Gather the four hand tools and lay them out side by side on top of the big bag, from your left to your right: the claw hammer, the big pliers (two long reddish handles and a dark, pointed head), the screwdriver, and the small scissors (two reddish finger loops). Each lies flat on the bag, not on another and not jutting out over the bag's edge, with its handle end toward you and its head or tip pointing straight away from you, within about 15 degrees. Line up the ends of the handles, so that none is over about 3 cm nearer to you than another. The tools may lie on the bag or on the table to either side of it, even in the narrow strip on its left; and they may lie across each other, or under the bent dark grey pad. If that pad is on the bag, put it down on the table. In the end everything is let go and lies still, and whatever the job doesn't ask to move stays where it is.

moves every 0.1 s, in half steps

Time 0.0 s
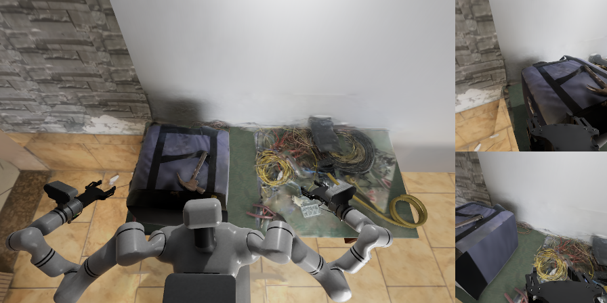C559 R595740353467560573591498542062e599730265 L388739349529559576593503463062e387730261

L514502505498510513478
L529502511499520526478
L547502516498534540486
L556504517497540549500
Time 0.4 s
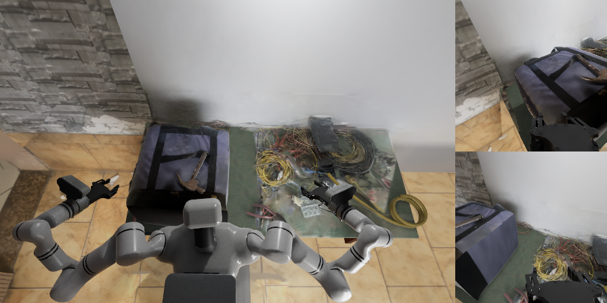C559 R595740353467560573591498542062e599730265 L395740351528565571583521448041e384727264

L564504520498548552500
L564504523498552552500
L563502522496552551500
L563500522496554551500
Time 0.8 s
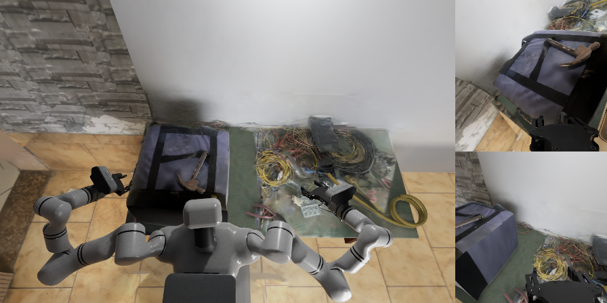C559 R595740353467560573591498542062e599730265 L408742355527577558548542423041e377718276

L563500522497556549500
L563498525499558546500
L565496526499560543500
L565496526500560542500
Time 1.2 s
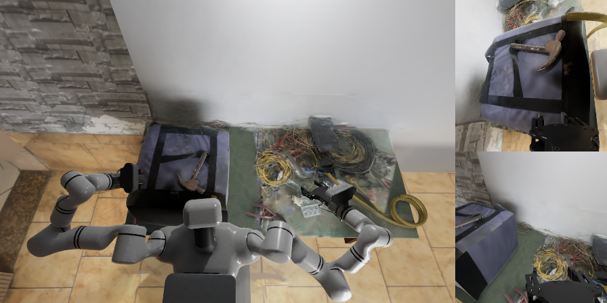C559 R595740353467560573591498542062e599730265 L421744359523586545498546411041e374704293

L565494526500562539500
L566494527498562538500
L569490531500562534500
L571488531500564532500
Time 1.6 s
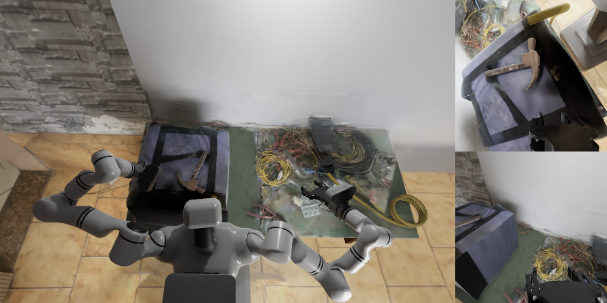C559 R595740353467560573591498542062e599730265 L434745363516593532448536422041e380691314

L574494527496564529500
L578496525496566527500
L579498524494568523500
L578500521491566520500
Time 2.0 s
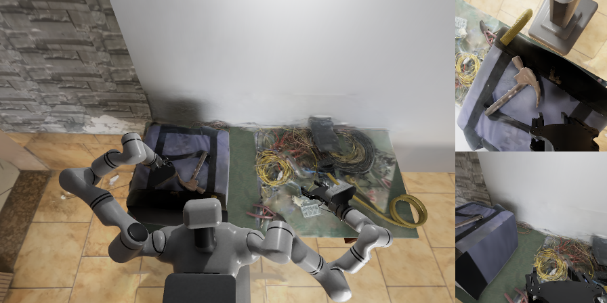C559 R595740353467560573591498542062e599730265 L448745367511597521413519455041e395687334

L579504519489566519500
L579506516487566518500
L579508516486566517500e603478545
L576508517486566517500e605474535
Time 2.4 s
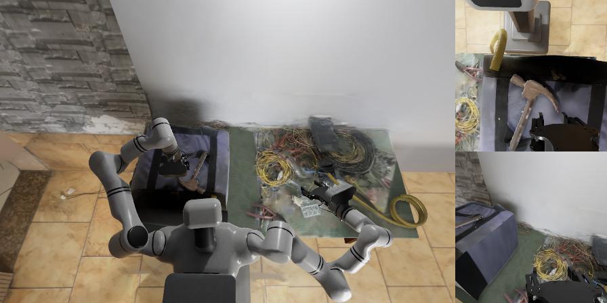C559 R595740353467560573591498542062e599730265 L462747371504600508400504502041e415685345

L572506516488556511500
L562514512487550508500
L540528506491532506500
L523536502495514504500
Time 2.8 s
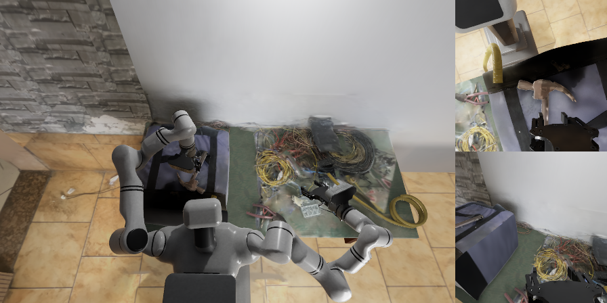C559 R595740353467560573591498542062e599730265 L472751374500600501405500532041e430684349

L509524501497506500500
L503510500
hold
hold
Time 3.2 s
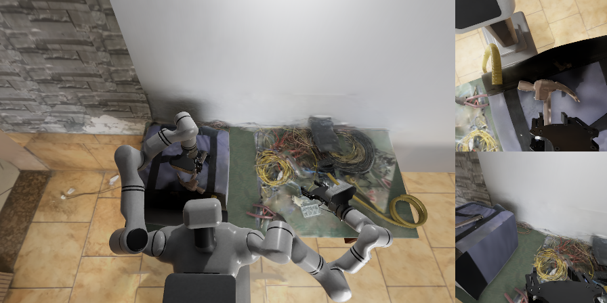C559 R595740353467560573591498542062e599730265 L472753374500600500406500533041e430686349

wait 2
L499526502
L498552503
L497564500
L498560499
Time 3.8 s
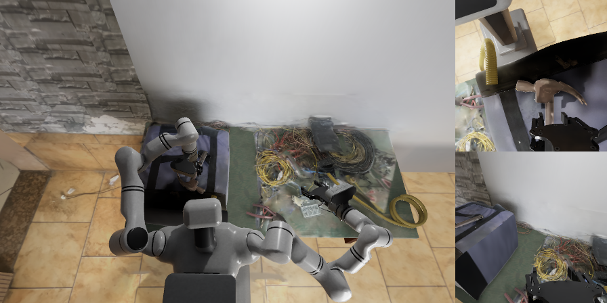C559 R595740353467560573591498542062e599730265 L472762374500600500406500533041e429691350

L498544499
L498530499
L500516497500502500460
L500506497500502500460
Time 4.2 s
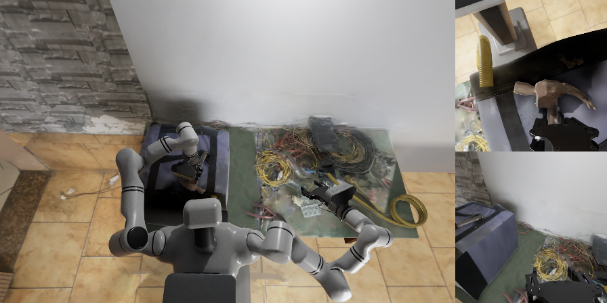C559 R595740353467560573591498542062e599730265 L472767374500600500406500534024e428694350

L500502500500500500473
L499500502500500500481
L499500502500500500481
L499500502500500500481
L499476502
L500454500
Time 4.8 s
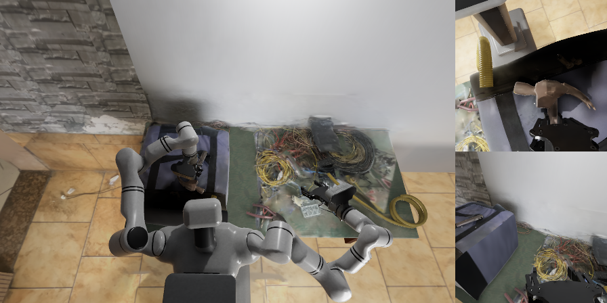C559 R595740353467560573591498542062e599730265 L472765374500600499406500534020e428693350

L502444501
L502450501
L499470502
L502486501
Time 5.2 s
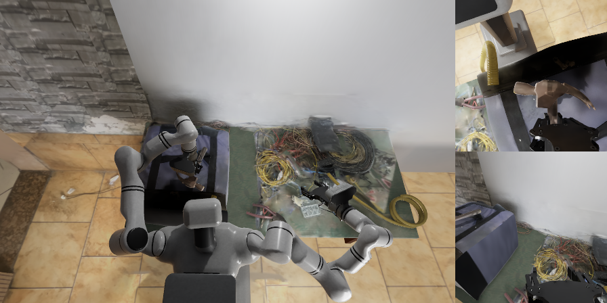C559 R595740353467560573591498542062e599730265 L472758374500600500406500534020e429689350

L500494500
L500494500
L500494500
L500494500
L501496498
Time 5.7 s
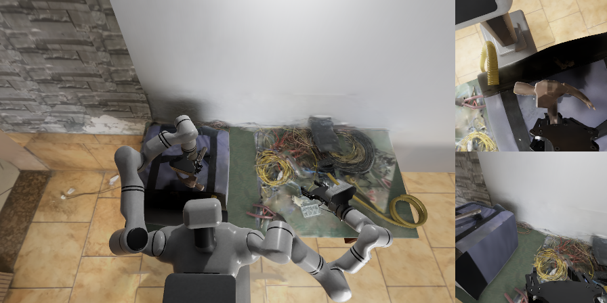C559 R595740353467560573591498542062e599730265 L472757374500600500406500534020e429688349

hold
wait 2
R496520502488510506500 L492500504502482501490
R490542503476518513500 L484500508502464501490
R487564505466528517500 L472502512502446501490
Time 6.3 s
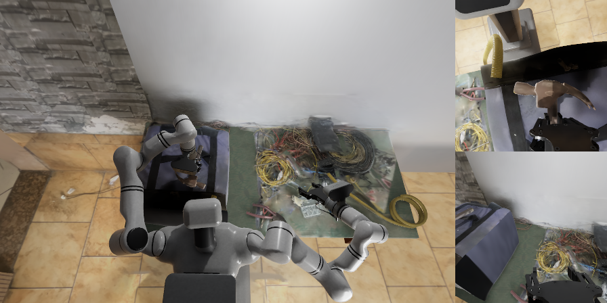C559 R593747354469566569594510532062e600730265 L471757375500600500401500515020e428688349

R484576506459538520500 L464504516502434501490
R481584506457542519500 L460504518502430501490
R481586509459546517500 L460502518503428500490
R480586511461550514500 L459502520503428500490
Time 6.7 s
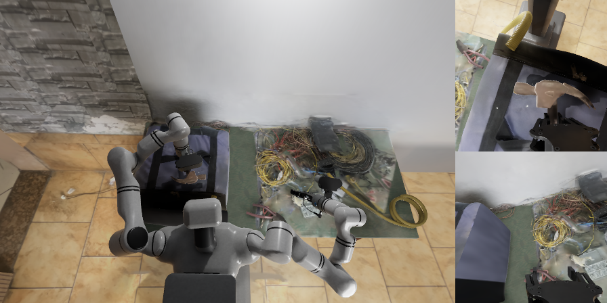C559 R590765354479581554595530491062e601729269 L463757378500600502407500464020e423688348

R480584511460550511500 L459504520503428500490
R479584509463552508500 L462504520503428500490
R479584509465554505500 L462504520503428500490
R476584510470554501500 L461504521504426498490
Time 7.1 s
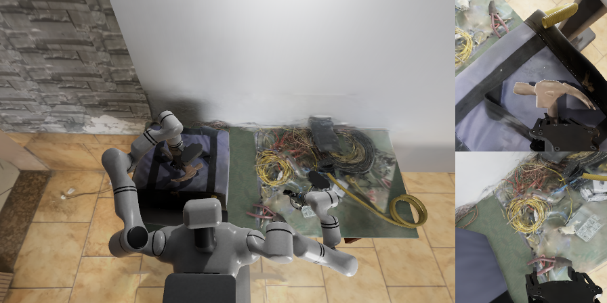C559 R585784355492593535579528445062e603732282 L456757381499600503438502421020e419688347

R473584510472556498500 L459504520504426498490
R470584511476560496500 L459502520504428498490
R468584511479560492500 L462502520502428497490
R464588509482560490500 L461502521502428497490
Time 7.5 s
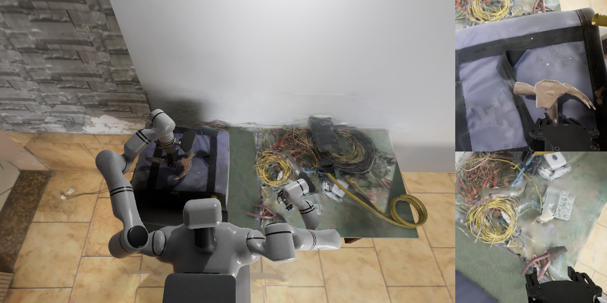C559 R581802356509598518545512411062e596742299 L449758385499600504488504401020e415688346

R463588508485562487500 L461502521502426497490
R461590504487564484500 L462502522502426497490
R459590503489562480500e415536562 L462502522502428497490
R458594500492560477500e414526559 L459502523502428497490
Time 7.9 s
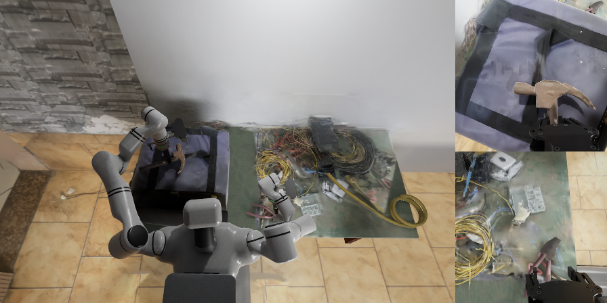C559 R575821356527596501498501400062e579751312 L442758388499600505541505409020e412688345

R463592504495558472500 L459504523502426497490
R464586502500550473500 L458504524501426496490
R467582499501542474500 L461504524498428496490
R485564497499524484500e447490541 L458504524497426498490
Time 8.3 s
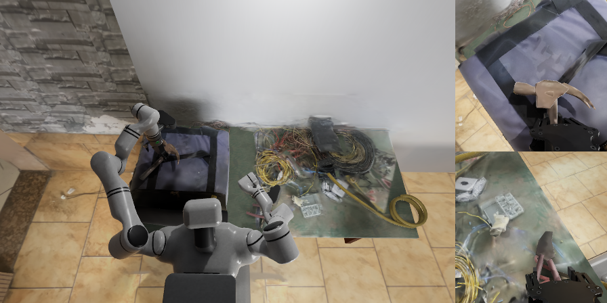C559 R570838356542590488463505407062e561753321 L434758393499600504582503443020e412688345

R497548498499508494500e483486527 L463506525497428498490
R509522501 L469512523497438498490
R504506501 L472516522496446499490
L484526516496464499490
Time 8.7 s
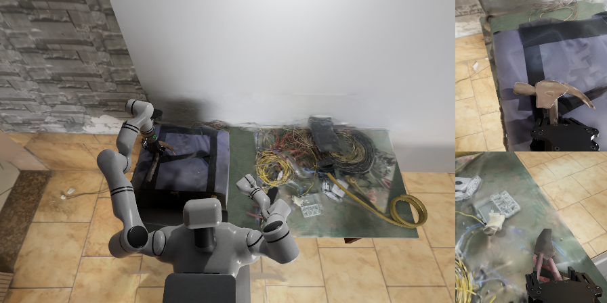C559 R571842355543589487461505408062e559752325 L428760397500600501598500482020e416688346

Re514486515 L491534509497478500490
Re516484519 L498536503500492500490
R504498505 L494534501
L496520499499500502514
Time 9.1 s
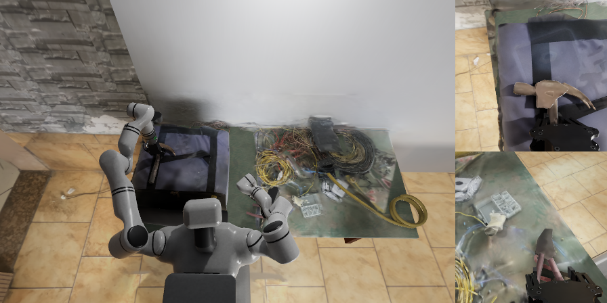C559 R571842356543589487461505408062e561750326 L427766398500600500599500489021e416691347

L497508500499500502513
L497504500500500500511
L496506499
L496506499
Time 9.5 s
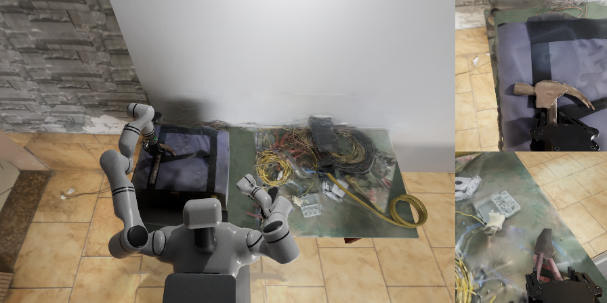C559 R571843355543589487461505408062e561750326 L427766398501600500599499488032e416691347

L497504500
L498504499
hold
hold
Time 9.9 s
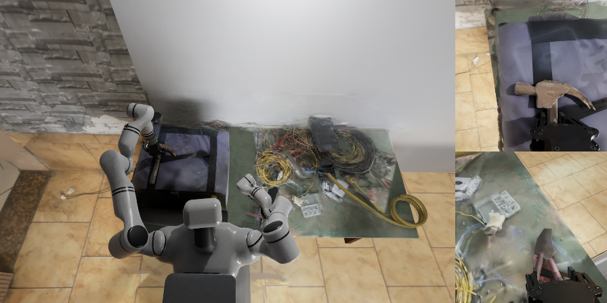C559 R571843355543589487461505408062e561750326 L427766398501600500599499489032e416691347

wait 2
R509522501500498500500
R519546501500494500500
R520552497
R519548494
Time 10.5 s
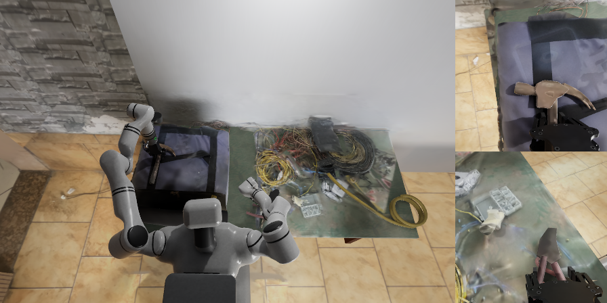C559 R574851355544589488463505407062e560750326 L427766398500600500599500489032e416691347

R513534495e490494510
R510524497e493494510
R503510502500498500460
R500504500500498500460
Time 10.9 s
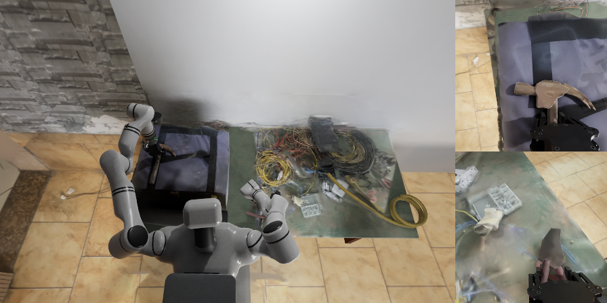C559 R577855355544589488464506407050e558750328 L427766398500600500599500489032e416691347

R496502499500498500460
R497502498500500500460
R497502498500500500460
R496502499499500502460
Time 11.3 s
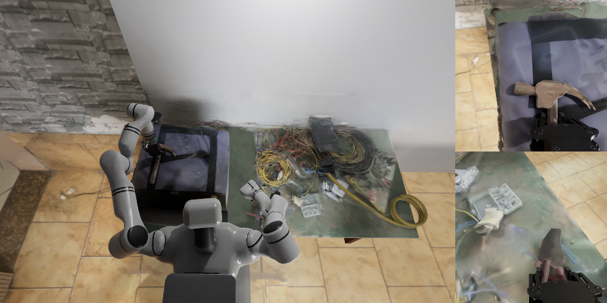C559 R577855355545589488464506407049e559750327 L427766398500600500599500489032e416691347

R496478499
R497454498
R508448499
R516454499
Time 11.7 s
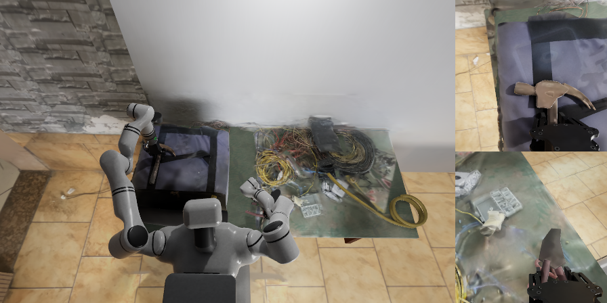C559 R575847355543589488464505407049e564750326 L427766398500600500599500489032e416691347

R509472501
R509488501
R507498500
R507498500
R506498499
R506498499
R504498501
R504498501
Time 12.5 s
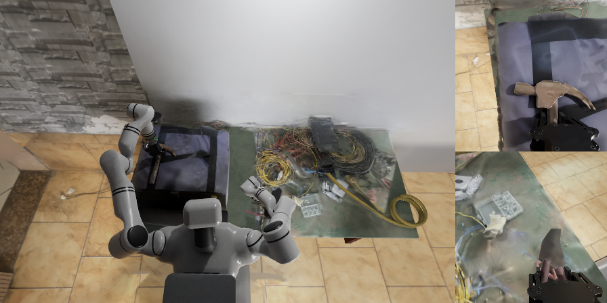C559 R576845355544589488464505407049e566749326 L427766398500600500599500489032e416691347

hold
hold
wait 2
R493470507498486506490 L498472499
R484440516495474514490 L497444498
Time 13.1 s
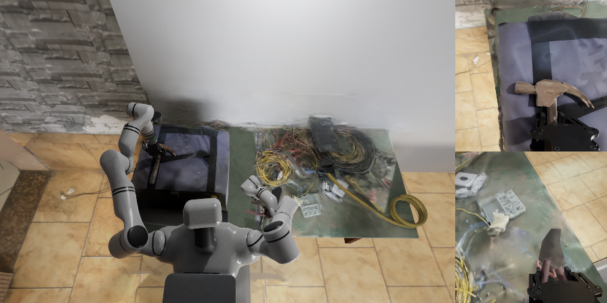C559 R574841356541590490470503405049e569748326 L427764397500600499599500488032e414690346

R480408525492462521490 L462438478508496496500
R477388530493454524490 L428448457513494492500
R472376536497448525490 L380480435511494491506
R467372536499444526490 L370504431510490490506
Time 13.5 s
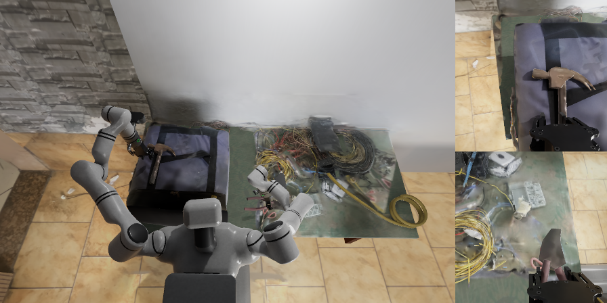C559 R568819361527596497506495400049e581739328 L414756389508599507599493490035e396689334

R460372540501444523490 L368526427505488489500
R455372539503444520490e526440528 L373536427502490487500
R442378540507444517490 L383556430499490487500
R435382540508446516490 L391572433498488489500
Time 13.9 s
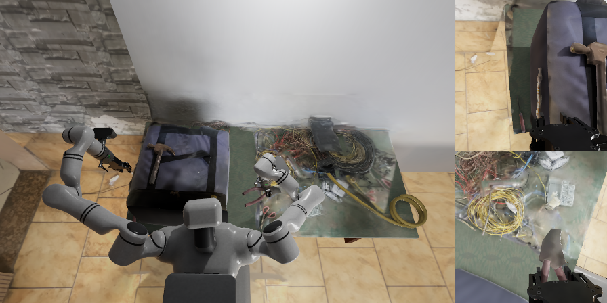C559 R557794369512599507545501411049e586727334 L390766376516598510599485494037e380694316

R421390540511448512490 L413592436497488490500
R412394541513450509490 L428604439497488493500
R399404539514452505490e465418553 L453616442497492493500e486570454
R392412539516456502490e453414553 L463624445496492495500e494576459
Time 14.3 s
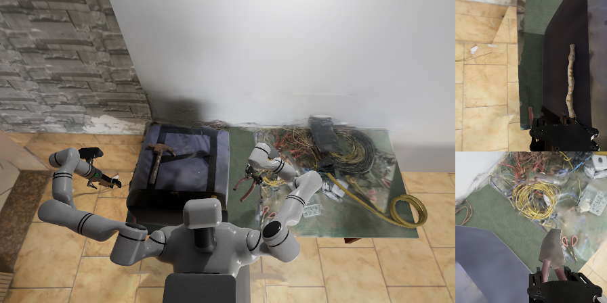C559 R540774376503598517572510432049e579714344 L377786364519598510598481499037e376704306

R384420540517458500490 L480632445497492498500
R376428540518460498490 L490632449498492499500
R365442535517462497490 L501634450497496500500
R363450535516464494490e396442527 L508634450498496503500
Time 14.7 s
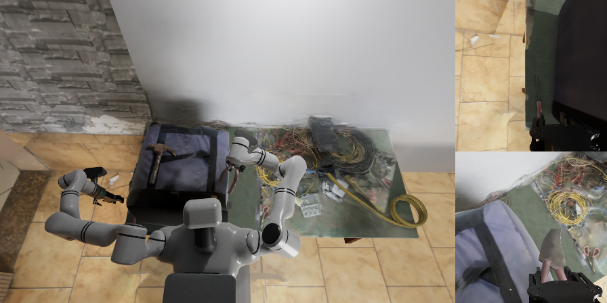C559 R516761384500596529588514455049e563703352 L374813355517598509598482503037e377718299

R359460533516464494490e391446516 L521632453498496506500
R358464532516466494490 L529630455500496507500
R356478531517468493490 L533616464500500507500
R354486530516470492490 L532604469500500507500
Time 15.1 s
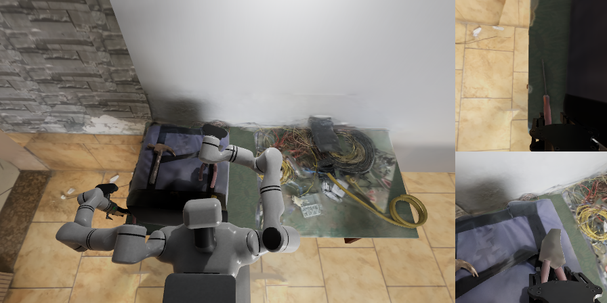C559 R489755392497592539597512478049e540695353 L378837346511599509599489505037e381730293

R354498530515470493490 L524576487e531552495
R356506528515472493490 L515558493e528542505
R376522523512476494490 L507530500
R392530517511480495490 L506510502
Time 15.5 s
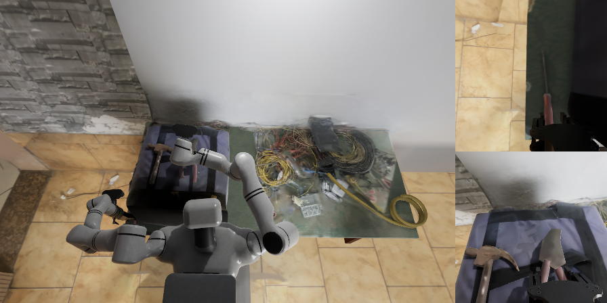C559 R463757398494588547600509497049e519693346 L381847345510599509599489505037e386737293

R435536508505488496490 L499500504
R463536501503494500490
R487534501
R492528501
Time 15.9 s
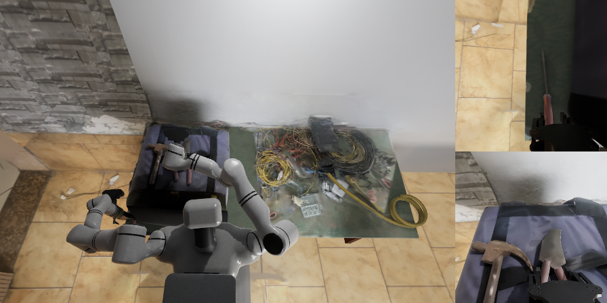C559 R457764399493587548600508501049e512696341 L381847345510599509599489505037e386737293

R499516502500500500514
R497506500500500500512
R497502500500500500510
R496502499
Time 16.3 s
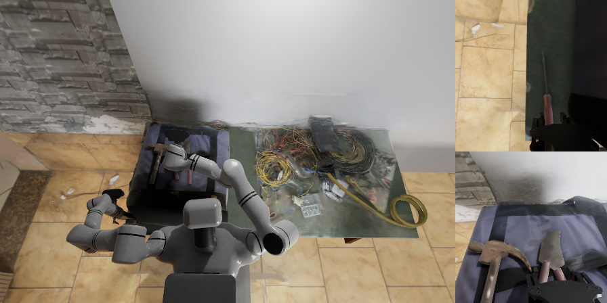C559 R457765400494587548600507500059e511697341 L381847345510599509599489505037e386737293

R497502498
R495502497
hold
hold
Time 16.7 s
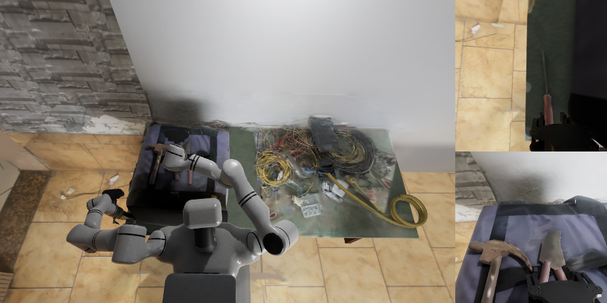C559 R457765399493587548600507501059e511697341 L381847345510599509599489505037e386737294

hold
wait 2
L504518501500492500500
L506536502500484500500
L510540500500488500500
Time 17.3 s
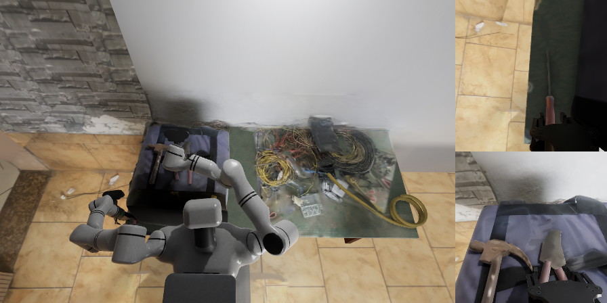C559 R456765399493587548600508501059e511697341 L381851345509599510599490512037e388739295

L510536500
L509528501
L506522502
L506512502500498500463
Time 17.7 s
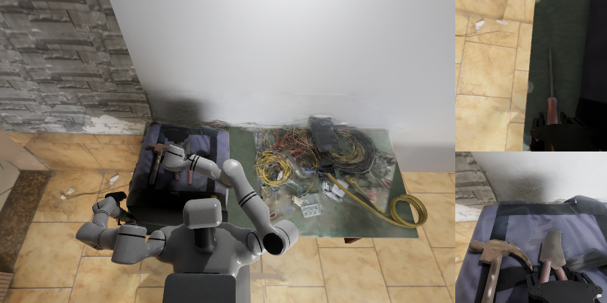C559 R456765399493587548600508501059e511697341 L382856346509599510599490513031e390741297

L504504501500498500463
L503500500500500500476
L501500498498500499482
L502500497498500499482
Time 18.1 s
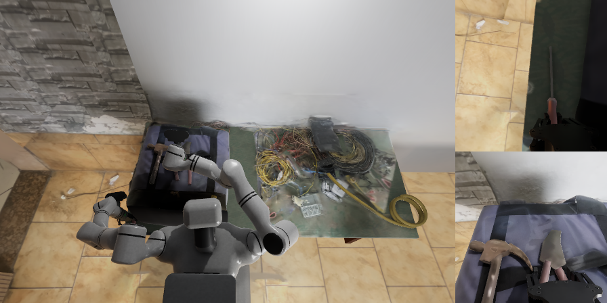C559 R456765399493587548600508501059e511697341 L382857346508599510599490513019e390741297

L504500498501500498482
L503478500
L500454497
L492448497
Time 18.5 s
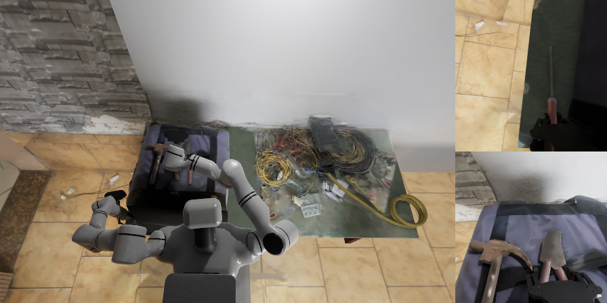C559 R456765399493587548600508501059e511697341 L383851346510599511598489514019e388740294

L490454493
L492474494
L492490497
L497498498
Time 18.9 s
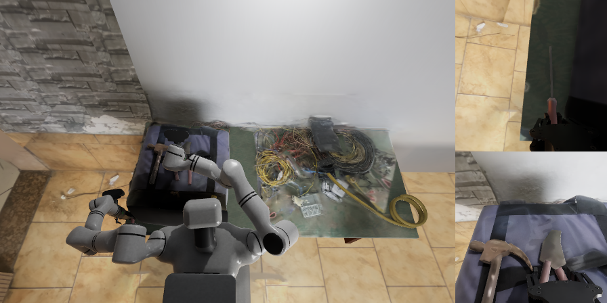C559 R456765399493587548600508501059e511697341 L383847346509599511599489513019e386737292

L496500499
L496500499
hold
hold
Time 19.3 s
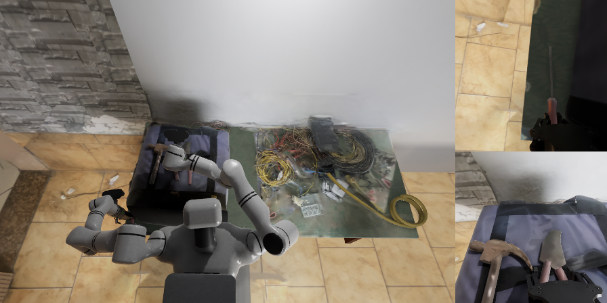C559 R456765399493587548600508501059e512696342 L382847346509599510599490513019e385736292

hold
R504476488 L493468507497502498490
R508454474500498500500 L484436513496502495490
R546444469497484493500 L470398528499504494490
R585448467495472487500 L469380527496506492490
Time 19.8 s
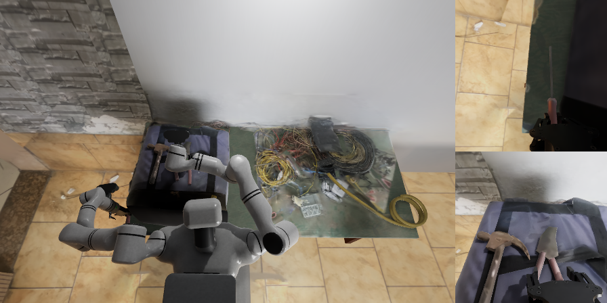C559 R461757392492589546599504510059e519693345 L379833348514599507598485512019e381729295

R622466476493462483485 L468366531496506492490
R633482478491454481485 L470362533497506493490
R645498482489454480489 L478360531497506493490
R642504482489452480500 L488358531497506493490
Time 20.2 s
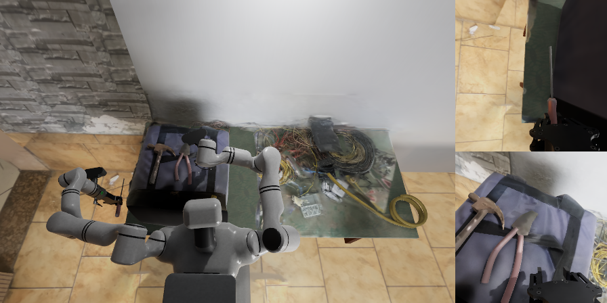C559 R486755387490593536589492545045e545693353 L376805354521598504597479508019e377715302

R642514482491450481500 L503358534498506496490
R640522481493450483500e630532489 L515360535498504496490
R637540479493448483500e622542476 L536364535500506497490
R632556476491446481500 L551370536
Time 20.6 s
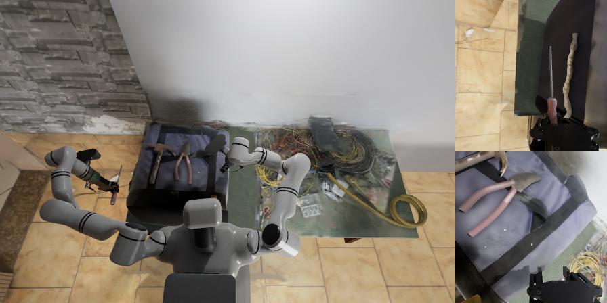C559 R513761382489596527560485578045e570699350 L381778360524597501597476507019e377702309

R622570473491446481500 L578386535502508501490e511460532
R615578476492446484500 L593400534502508501490e516468536
R604592473492444484500 L612424532502508504490
R597602473493446485500 L623440533504506505490
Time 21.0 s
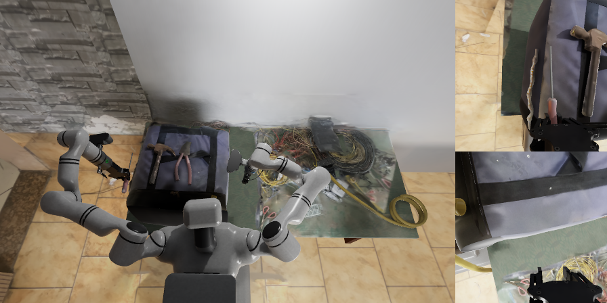C559 R534777377491598517517484597045e588707340 L400760366522597502597478506018e380696316

R587608473494448488500 L635458531507510505490
R582610474494450488500 L639472529505510506490
R574614474494450488500e526556452 L642484527505508506490
R569618475492448490500e517556458 L647488528507508505490
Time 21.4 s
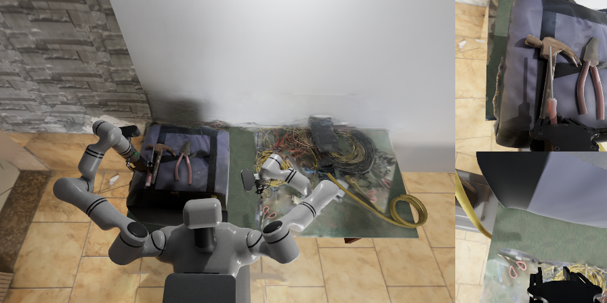C559 R549800372494599511474488596045e596717330 L427754372518598504598482504018e388694328

R564622472491450491500 L647496528505508506490
R562620475491452491500 L647502528505506506490e586488575
R557620474493450493500 L650508527507506505490e598490569
R556620476493450493500 L648514526507506505490
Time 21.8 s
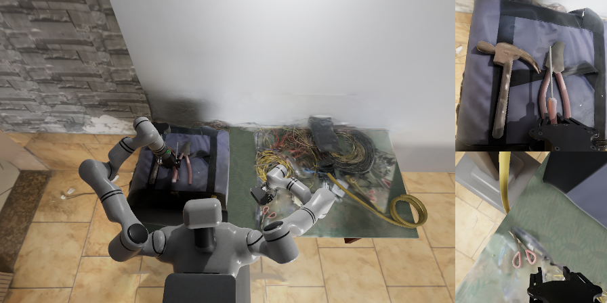C559 R562824367498600504438496578045e596726325 L455755377513599507599486504018e404693341

R548610477492460494500 L632524522504506505490
R536598484493468495500 L614532515504506505490
R519574491497482498500 L572536509
R507554493498494499500 L542538503
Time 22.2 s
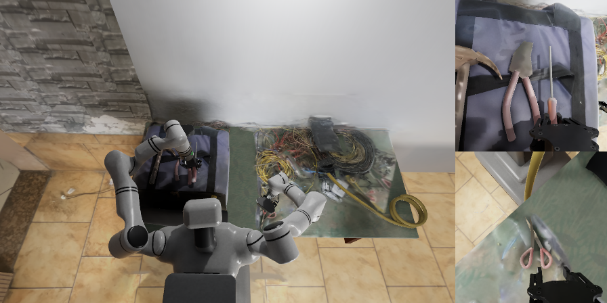C559 R568842365500600500424500564045e592733324 L473761380511599509599489501018e420694348

R500528497 L513536502
R501510496e496512492 L507534497
L501520498499500502514
R502502497 L501508498499500502514
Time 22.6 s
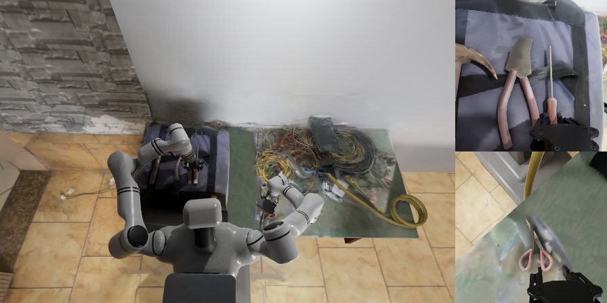C559 R568844365500600500423500564045e590735324 L474766381510599509599489501024e421697349

L503504500500500500512
hold
hold
hold
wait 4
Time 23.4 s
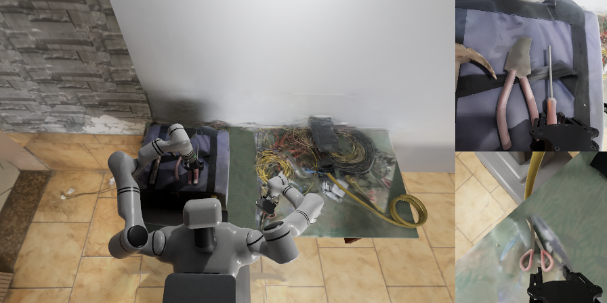C559 R568844365500600500423500564045e589736324 L474766380510599509599489501031e421697349

hold
R502526501500496500500
R500552503500492500500
R494562501
R492558501500498503500
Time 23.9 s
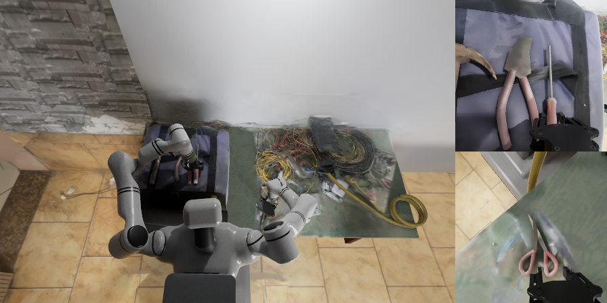C559 R570854365501600500421501561045e585739324 L474766380510599509599489501031e421697349

R491544499
R493530500
R493514503
R495504504
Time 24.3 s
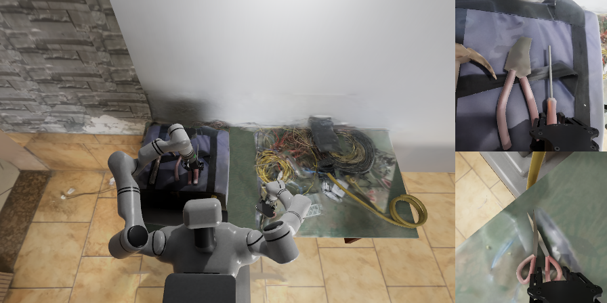C559 R569859365500600500421500561044e580742325 L474766380510599509599489501031e421697349

R496500502
R496500502
R496500502
hold
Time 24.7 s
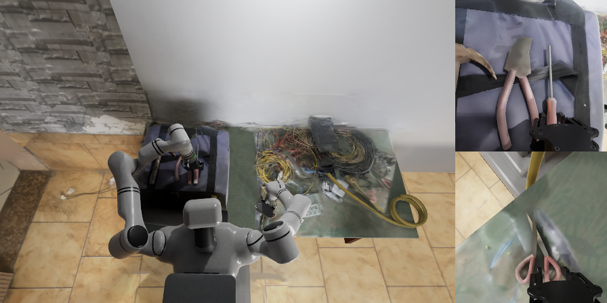C559 R569859365500600500421500561044e580742325 L474766380510599509599489501031e421697349

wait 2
R500502500
R500506500
R500504500500500500460
R500504500500500500460
R501500498500498500469
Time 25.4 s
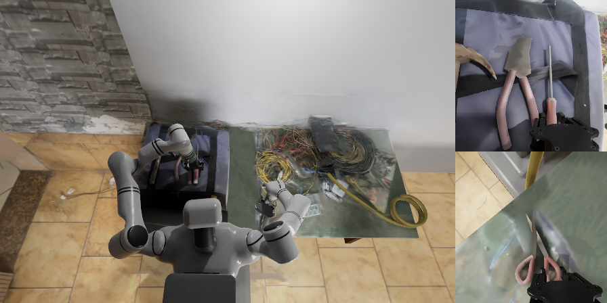C559 R568859365500600500421500561031e580742325 L474766380510599509599489501031e421697349

R501498498500500500469
R503500500500500500469
R504476501
R504452501
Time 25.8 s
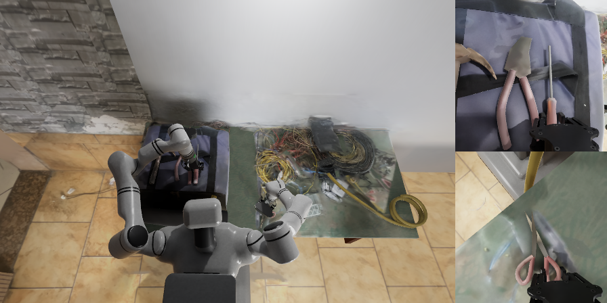C559 R567856365499600500421499561031e582741325 L474766380510599509599489501031e421697349

R509448501
R512456501
R509476501
R509492501
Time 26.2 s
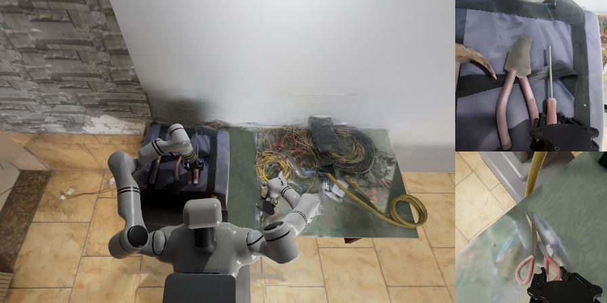C559 R568850365499600500420499561031e587738324 L474766380510599509599489501031e421697349

R506498499
R504498501
R504498501
R504498501
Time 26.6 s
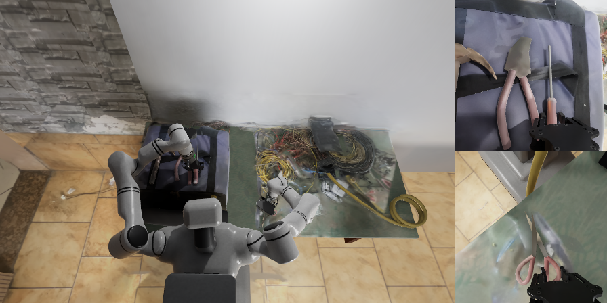C559 R568849365499600500420500561031e587737324 L474766380510599509599489501031e421697349

hold
hold
hold
R499472502500516503490 L495474497
R497446500500532507490 L492448494
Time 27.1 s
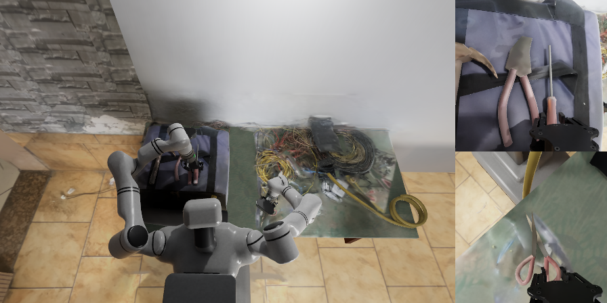C559 R568846365498600500426498567031e590736323 L474764380510599508599489501031e419696348

R499416502499548512490 L465428487506504499500
R500398500498558513490 L436424480511508498500
R499388502497562515490 L397440472517510500500
R498384499496566517490 L377456467520512499500
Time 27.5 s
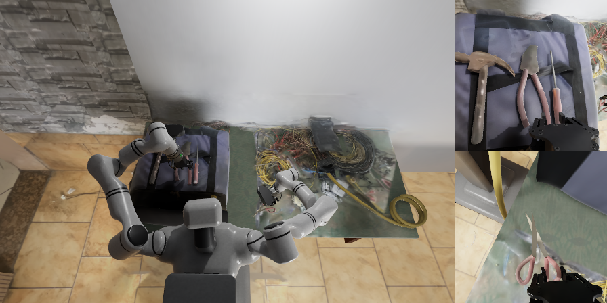C559 R566824366487599502463493593031e599727319 L462750375514598516599487492031e406690341

R496384499494566515490 L364468461522512501500
R494384498490566515490 L364472461522512501500
R486386500487566515490e520466489 L362476459520510502500
R479386502488564514490e513468495 L361478458520508502500
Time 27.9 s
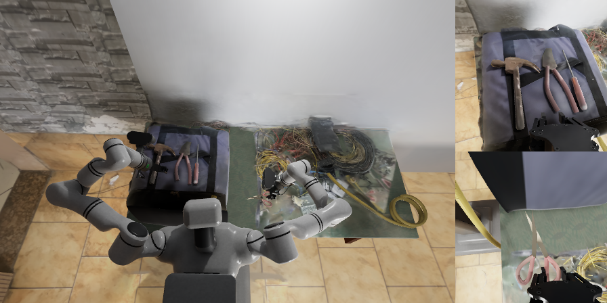C559 R563800367477597504514499599031e604718316 L437743368518593531597489477031e383692319

R462392498485564511490 L363482455520508502500
R453394501483564510490 L362486452518508503500e451554361
R432400506484562506490 L363490448515506503500e473562376
R418406506483562500490 L372490446514506498500
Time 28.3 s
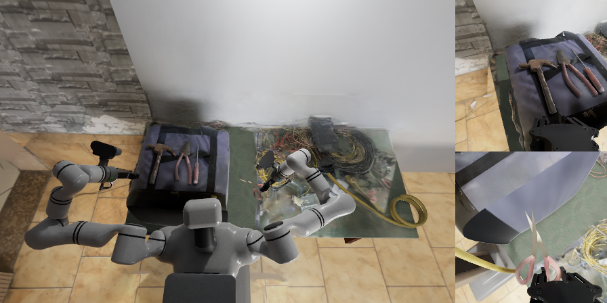C559 R552780367474596504561514578031e603710322 L410737360520587545594497465031e373701293

R397414508483558496490 L387490452514506498500
R385422510484556491490 L399490459512504496500e505526413
R371436510488552486490 L424492469510504497500e506504426
R364446509489550485490 L440492475507500497500
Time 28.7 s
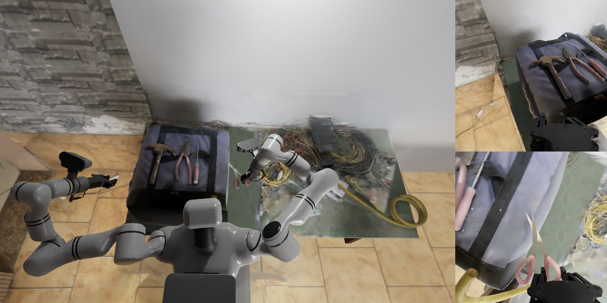C559 R529766369483598502591515539031e586700341 L392735353523583552592500460031e374706278

R361458507493548483490e339464590 L470494486
R359466506494548481490e321466567 L489500495
R374488499493538483490 L498500499e502484477
R392500500494532484490 Le504482473
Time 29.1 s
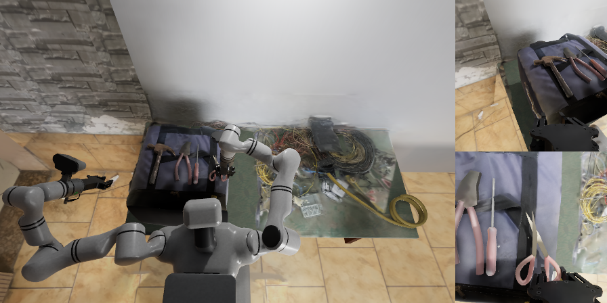C559 R504761371496600501600504504031e556694353 L389735352523582553592500460031e374706275

R435520498498520489490
R463530496499506494490
R487532498
R494528498
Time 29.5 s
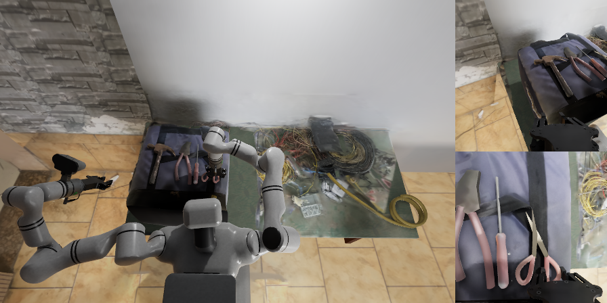C559 R498766371500600500600500498031e545694354 L389734352523582552592500460031e374705274

R498518499500500500514 Le503488485
R500508497500500500512 Le502490487
R498502499500500500511
hold
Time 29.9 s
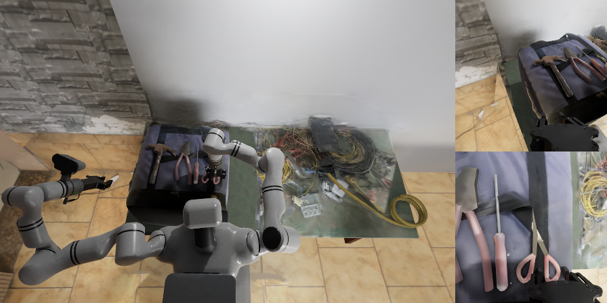C559 R498767370500600500600500498042e546695354 L389734352523582552592500460031e374703272

hold
hold
hold
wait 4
R500474500
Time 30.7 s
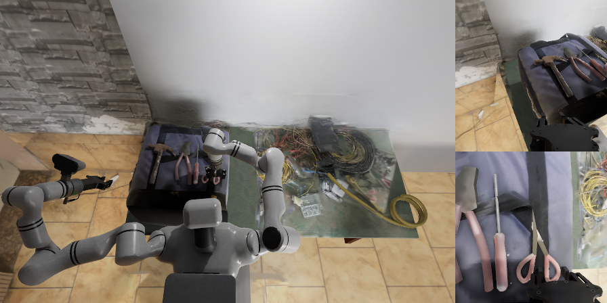C559 R498767370500600500600500498042e545694354 L389734352523582552592500460031e374703272

R500448500
R499424502
R500412500
R500426500502500501520
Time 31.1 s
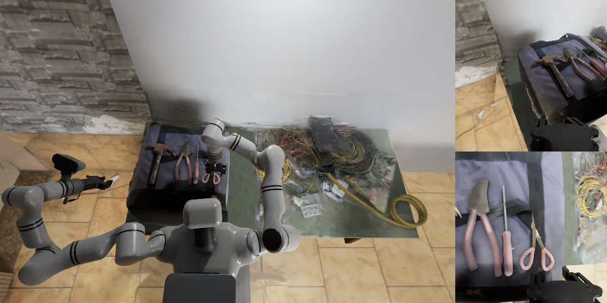C559 R498753370500600500600500498045e543687352 L389734352523582552592500460031e374703272

R500444500502500501520
R500472500500500500513
R500488500
R501498498
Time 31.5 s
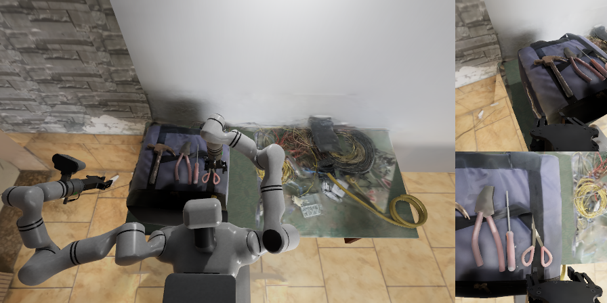C559 R497747371500600500600500498061e542683351 L389734352523582552592500460031e374703272

hold
hold
hold
hold
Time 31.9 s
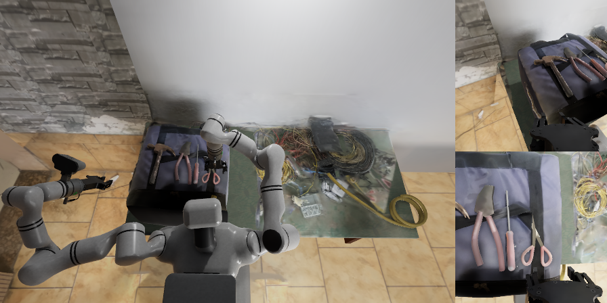C559 R498747370500600500600500498061e542683351 L389734352523582552592500460031e374703272

hold
hold
hold
hold
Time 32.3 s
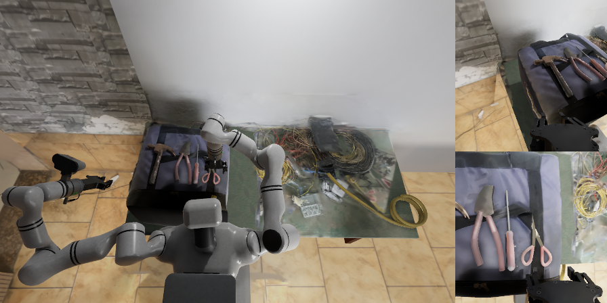C559 R498747370500600500600500498061e542683351 L389734352523582552592500460031e374703272

hold
hold
hold
hold
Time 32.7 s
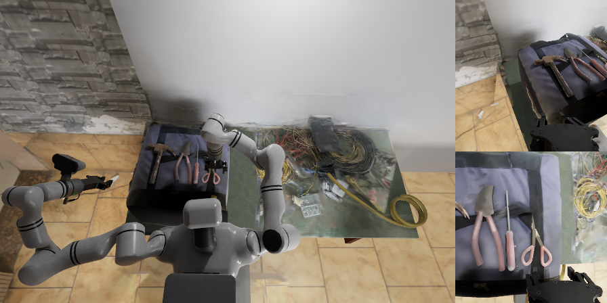C559 R498747370500600500600500498061e542683351 L389734352523582552592500460031e374703272

done
